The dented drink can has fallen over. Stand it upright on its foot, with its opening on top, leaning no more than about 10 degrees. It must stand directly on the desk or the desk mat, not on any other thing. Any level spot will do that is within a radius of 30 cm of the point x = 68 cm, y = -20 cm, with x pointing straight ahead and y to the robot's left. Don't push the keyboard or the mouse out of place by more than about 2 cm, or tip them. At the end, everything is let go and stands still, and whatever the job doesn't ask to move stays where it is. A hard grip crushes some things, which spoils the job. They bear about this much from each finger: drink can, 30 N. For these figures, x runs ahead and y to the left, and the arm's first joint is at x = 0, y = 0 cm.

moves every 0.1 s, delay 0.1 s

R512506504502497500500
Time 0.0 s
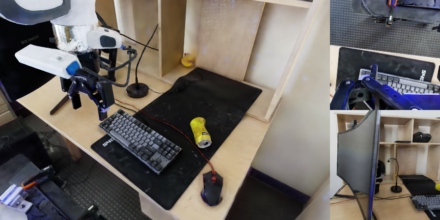C540 R453590347495599485413504550088e376492275

R524512508503494500500
R536518512504492500500
R543521513504490500500
R548521515504489500500
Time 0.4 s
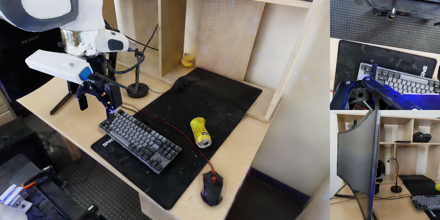C540 R459594350496599490411501545088e379490278

R538514511502491500500
R539512513502491499500
R542512515503490499500
R546514517504489499500
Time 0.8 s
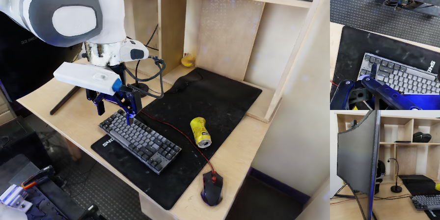C540 R470599353498600493407501538088e387488285

R537511514503492500500
R538512515503492500500
R540513518504491501500
R545515521505490501500
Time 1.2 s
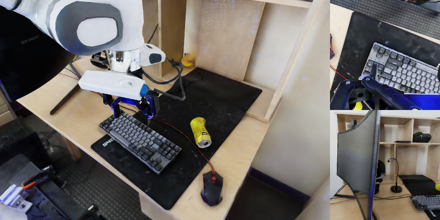C540 R480603355499600496405501530088e394487292

R536512517504492501500
R538513517504492500500
R541514519505491500500
R546515520506490500500
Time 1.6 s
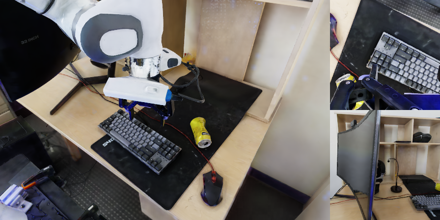C540 R490607359499600501403499522088e402487300

R538512516504492500500
R540513516503492499500
R542515518504491499500
R547516520505489499500
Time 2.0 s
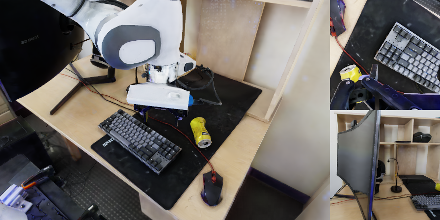C540 R500611363499600505401498515088e409489309

R539513515504492499500
R541515515504492499500
R544516515504491499500
R549518517505490499500
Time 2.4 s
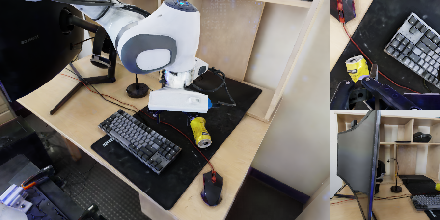C540 R509616367499600509400498506088e416492317

R541514513504492499500
R541517515504492499500
R541519518505491499500
R543520520506490499500
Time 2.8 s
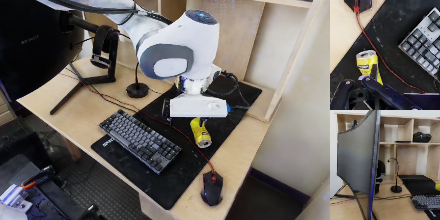C540 R519621370499599513400499499088e423497324

R537517516505492499500
R532518515504492500500
R526517514504493500500
R522515514504494500500
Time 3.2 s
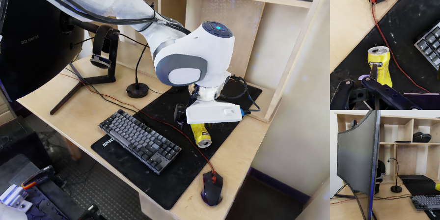C540 R528627373498599516400500491088e430503329

R519513513504494500500
R517510511504495500500
R515508510504496500500
R514507510503496500500
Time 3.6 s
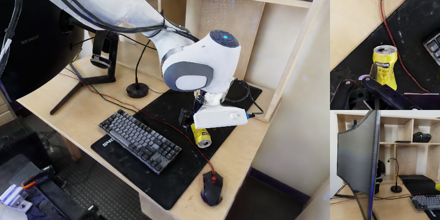C540 R531631375498598518401500487088e434506331

R513506509503497500500
R513506510503497500500
R512505509504497500500
R511503508503497500500
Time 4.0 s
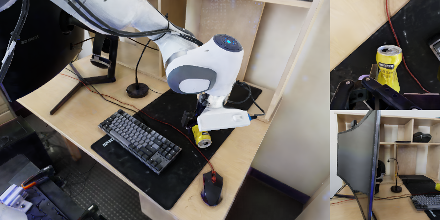C540 R533633376497598518401500485088e436508332

R509501506503498500500
R507499506503499500500
R506498506503499500500
R505498506
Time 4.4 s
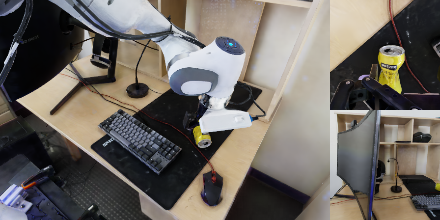C540 R534634376497598519401500484088e437510332

R505498506
R505498504
R503499502
hold
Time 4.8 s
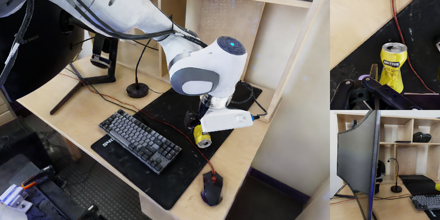C540 R535633377498598521401501484088e438510332

hold
hold
hold
hold
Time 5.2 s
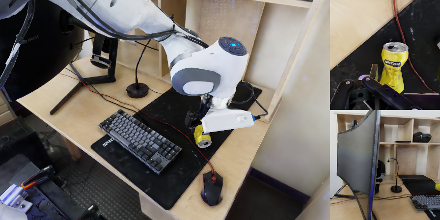C540 R535634378497598521401501483088e438510333

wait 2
R499500514493499499500
R498501529486499498500
R499502528485499497500
R499504534481500496500
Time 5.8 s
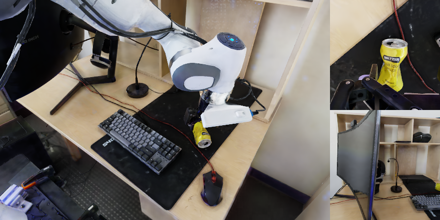C540 R534633384497599515402500481088e438512336

R501506534478500495500
R505505524481501495500
R507506528480500494500
R508507530477500493500
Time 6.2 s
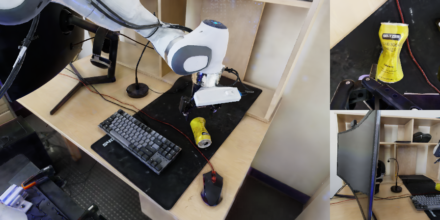C540 R531635394499600499402499479088e436518345

R510505522481501494500
R511512525479500493500
R512519525477500492500
R514530512481501492500
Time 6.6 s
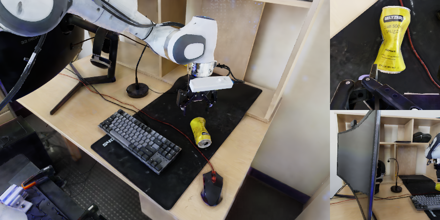C540 R530637402501598481403496478088e436527353

R516537503487501492500
R516537493492501493500
R516529488495501494500
R516520490497501494500
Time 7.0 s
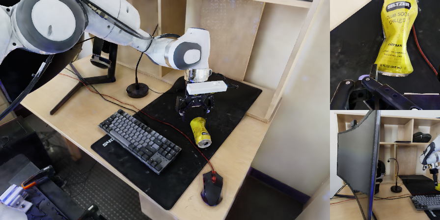C540 R530650403503596472403496477088e438537359

R515514493498501494500
R513510495498501495500
R512509497499501495500
R511508498499501495500
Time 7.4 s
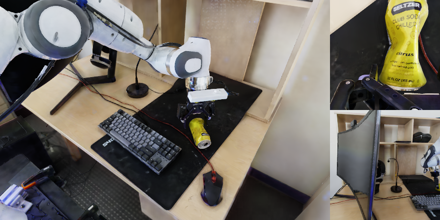C540 R532655400503596471403496478088e439540359

R511508499499500495500
R510508499499500495500
R510508500499500495500
R510506500499500495500
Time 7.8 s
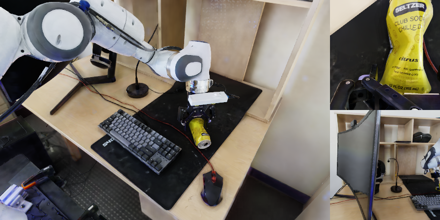C540 R532657399503595470403496478088e440541359

R510503501500501495500
R509501501500501495500
R509499502500501495500
R508499502500501495500
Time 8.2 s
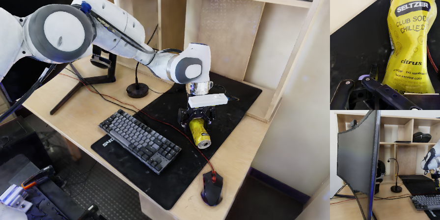C540 R532659399503595470403497478088e440542359

R508499502500501495500
R508499502500501496500
R506499500499500496500
R504500500
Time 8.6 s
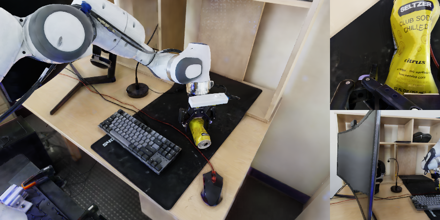C540 R534658399506595471402499478088e440542359

hold
hold
hold
hold
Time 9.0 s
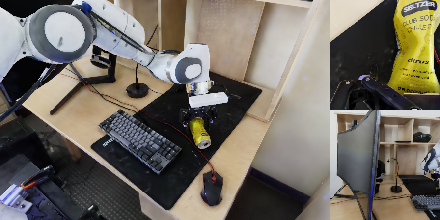C540 R535659399507595470402501478088e440542359

hold
R498483505
R497467510
R495452514
R492442516
R490438515
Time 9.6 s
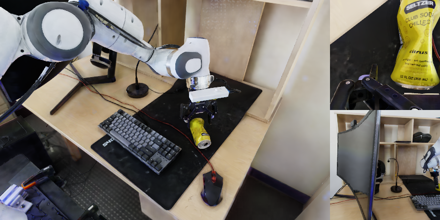C540 R536650403509595471403503477088e439539359

R489438514
R490456507499501502500
R492474502498501502500
R493488498498501502500
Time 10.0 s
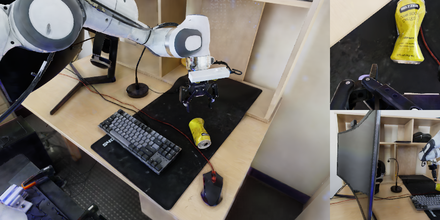C540 R534636408509596472403503478088e437535358

R494495496498501502500
R494496496
R494496497
R496496498
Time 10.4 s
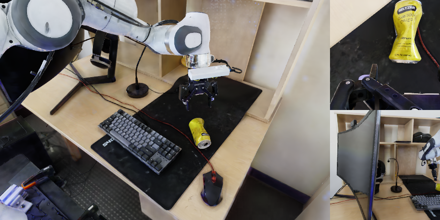C540 R534636407508595471402502478088e437534358

R497496499
R498496500
R499497500
R500498500
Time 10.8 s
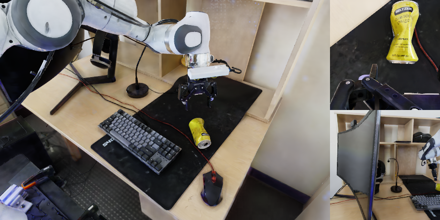C540 R533635407507595470402501478088e437534358

hold
hold
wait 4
R502500486507500502500
R504500471514500503500
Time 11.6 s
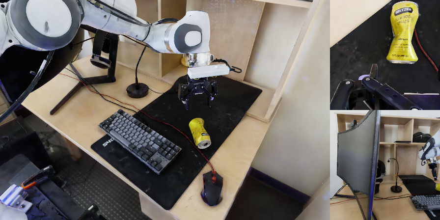C540 R533634407508595470402501479088e437532357

R504500471515500504500
R501499463519499506500
R498499462522499506500
R494500472520498505500
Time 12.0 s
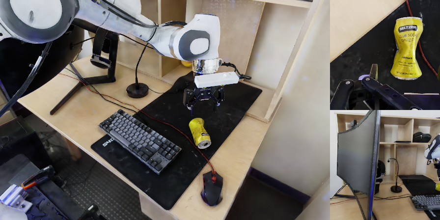C540 R538634396504598483402501480088e438526351

R493501469521498505500
R494502468523498505500
R494503475519498503500
R496509473521498503500
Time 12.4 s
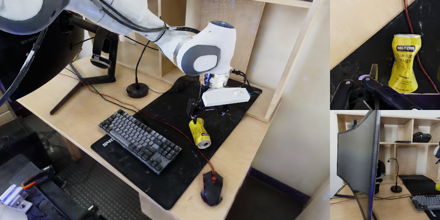C540 R539635385499600500402499481088e441519341

R496515474523498503500
R495528486519498502500
R496534494512499500500
R496536505507499498500
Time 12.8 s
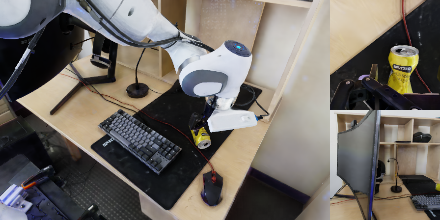C540 R538641378494598517402498480088e444517334

R497534513504499498500
R499531513503499498500
R503527509503499498500
R506523506503499497500
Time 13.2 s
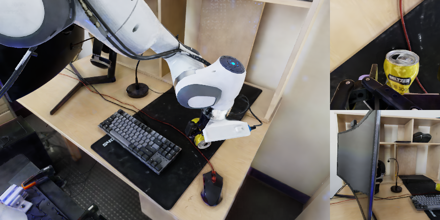C540 R535650380494598518402497480088e446519335

R507519506503499497500
R508516506503499497500
R508515506503500498500
R508515506503500498500
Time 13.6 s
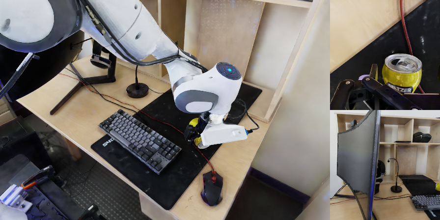C540 R535654381494598518402498480088e447521336

R509515507504500498500
R509514507504499497500
R509511506503499497500
R510508505503499498500
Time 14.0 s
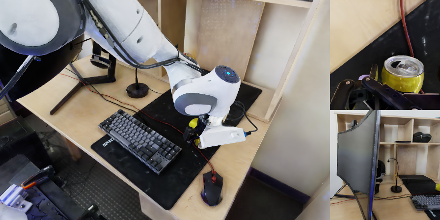C540 R535656382494598518402498480088e448523336

R510506504503499498500
R510505504503500498500
R509506504503500498500
R507506503503500498500
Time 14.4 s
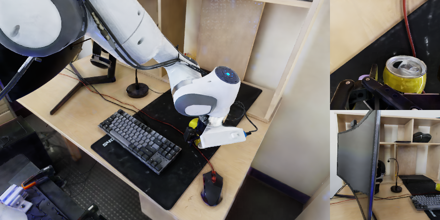C540 R536656382495598519402499480088e448523336

R505505502
R503502501
hold
R500498501
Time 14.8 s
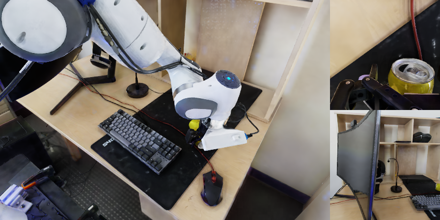C540 R537658382496598521402500480088e449525336

R499498501
hold
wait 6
R498499499500500500489
R497499499500500500489
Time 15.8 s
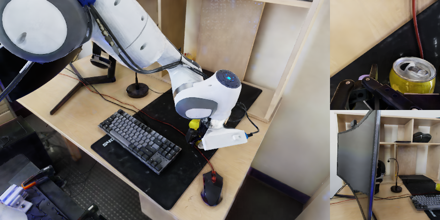C540 R537658383496598521402501479086e450525336

R497499499500500500473
R497499499500500500482
R497499499500500500483
R497499499500500500493
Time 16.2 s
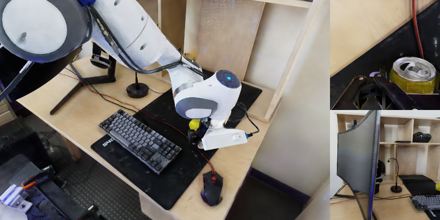C540 R537658383496598521402501480059e450525336

R497499499
R497499499
R497499499
hold
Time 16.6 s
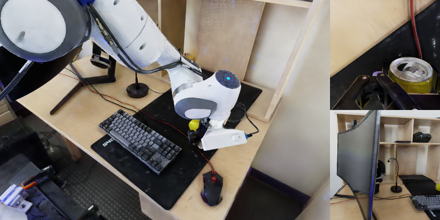C540 R537658382496598521402501480059e449524336

hold
hold
hold
R502491501499499499500
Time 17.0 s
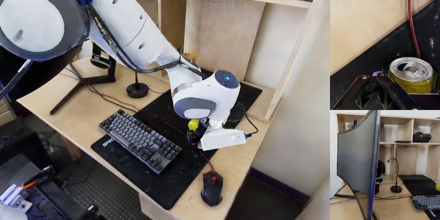C540 R536657382496598521402501480059e449523336

R503481501
R503475500494497496500
R502472498490495494500
R500473496484493491500
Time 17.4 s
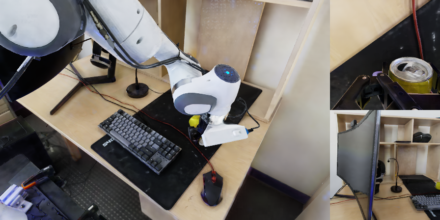C540 R538652384499598519403504476059e446521337

R498476495480493488500
R499478495478493486500
R501479495477493485500
R503479495477493485500
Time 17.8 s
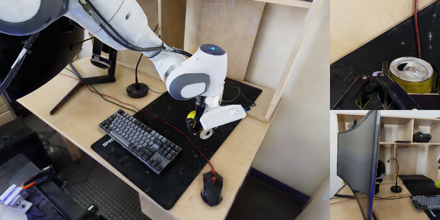C540 R537644384511599501407511465059e439517342

R505479495477492484500
R507480495477492484500
R508481496478492484500
R509482497478493483500
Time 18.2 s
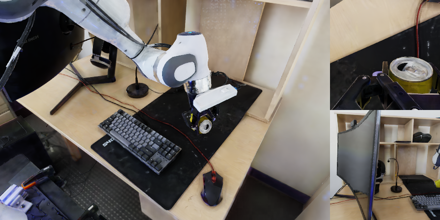C540 R537638385526595482413515453059e430516349

R511484497478493483500
R512486498477492482500
R513488499477492482500
R514489500476492482500
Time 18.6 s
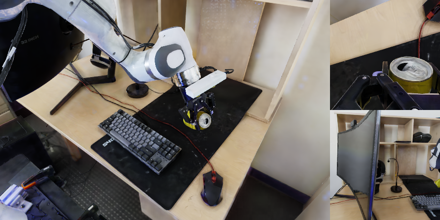C540 R537634385542585469421517441059e422517355

R515489500476492481500
R515488500476492480500
R516487502476492480500
R516487503476492479500
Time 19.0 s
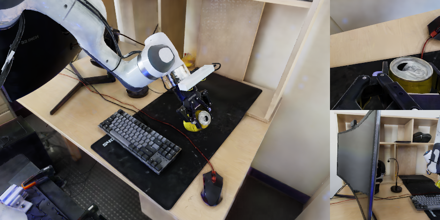C540 R538632386557571458430514430059e415523363

R516486504476492479500
R517486505476491478500
R517487506476490478500
R517488508476490477500
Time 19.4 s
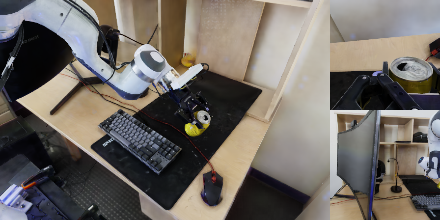C540 R539631385570552451439507421059e407531370

R516488509477490477500
R516489510477489477500
R515490512477488476500
R515495513483491481500
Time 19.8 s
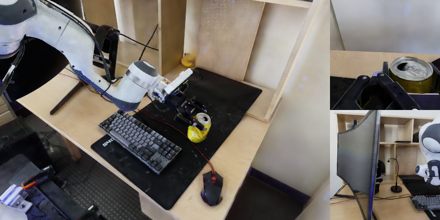C540 R539632384581530450448498415059e401541376

R514499514489493485500
R514500515494495488500
R514497514497497490500
R513496513498497491500
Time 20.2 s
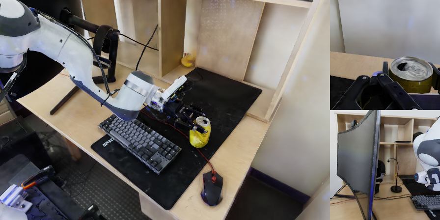C540 R540635384584521451451494413059e398550379

R511497513498498492500
R511500513499498493500
R511503512499498493500
R510504512499498493500
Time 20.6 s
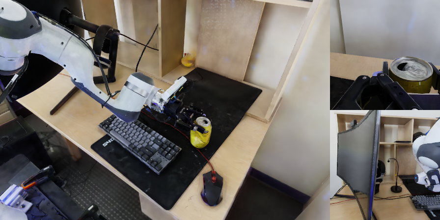C540 R540635385585519451451494413059e398552379

R510504511499498494500
R510504511500498494500
R509504511500498495500
R509504511500498495500
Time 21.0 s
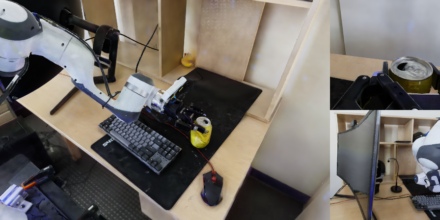C540 R540635385585518451451494413059e398553380

R509504511500498495500
R508504511500498496500
R506504509500498497500
R504504507
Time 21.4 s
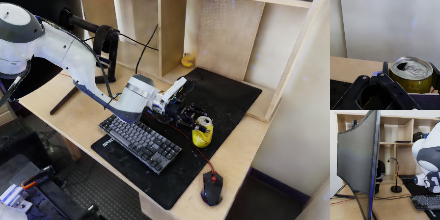C540 R542635386586514451451496413059e398555380

R501504505
R499504503
R498504502
R498504502
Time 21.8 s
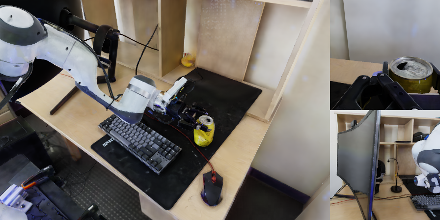C540 R543635387587513452452496412059e399556380

R498504502
R498504502
R498504501
R498504501
R497504501
R497504501
R497504501
R497504501501500502529
R497504501501500502529
R497503501501500502527
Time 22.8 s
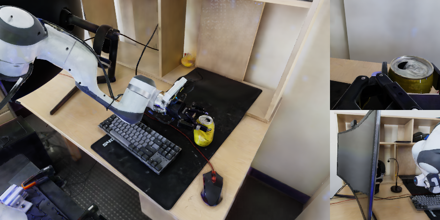C540 R543637388587514452452496412070e399556380

R499495500500500500517
R491489505500500500508
R481486510
R470481516
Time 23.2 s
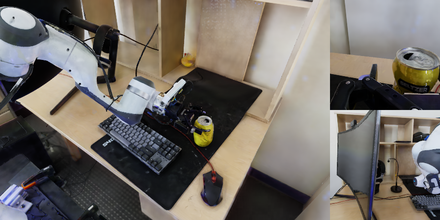C540 R542638389587515453453497412088e398556380

R462477517
R460476513
R467482503499503501500
R466474500499504502500
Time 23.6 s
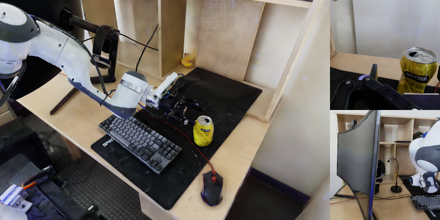C540 R534633397589513456455498411088e394553380

R464465500499504502500
R469469497499504503500
R475476494499504503500
R483485489498503503500
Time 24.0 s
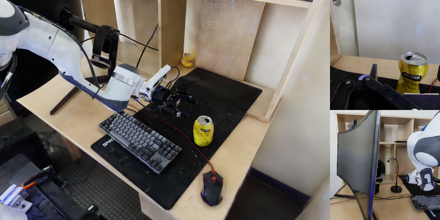C540 R528627401588514455455500411088e390548379

R489490486498503503500
R491493486497503502500
R491493488497503502500
R492493491498502502500
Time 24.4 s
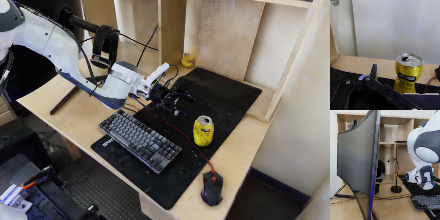C540 R527626399587514453453498412088e388545378

R493494495
R495495497
R497498498
hold
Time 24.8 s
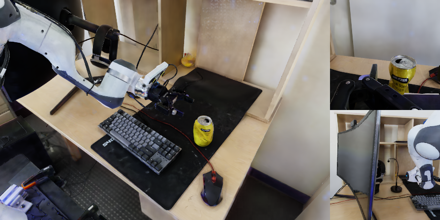C540 R525624397587515453453496412088e387543377

hold
R502501501
R502501502
R502501502
R502501502
R502500502
R502500502
R502500502
R502500502
R502500502
R502500502
R502501502
R502501501
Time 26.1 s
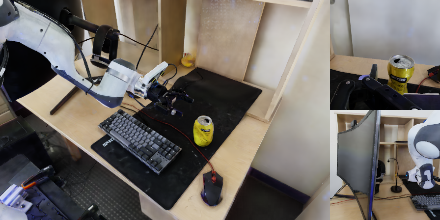C540 R524624397587515452452497412088e387543377

R502501500
R502501500
hold
hold
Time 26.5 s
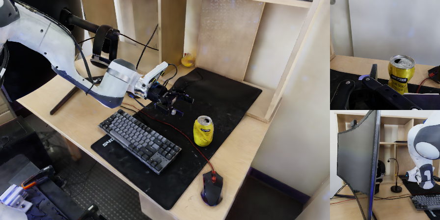C540 R525625397587515452452496412088e387543377

hold
hold
hold
hold
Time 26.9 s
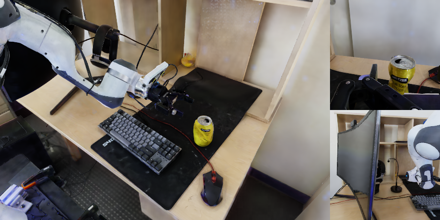C540 R525625397587515452452496412088e387543377

done
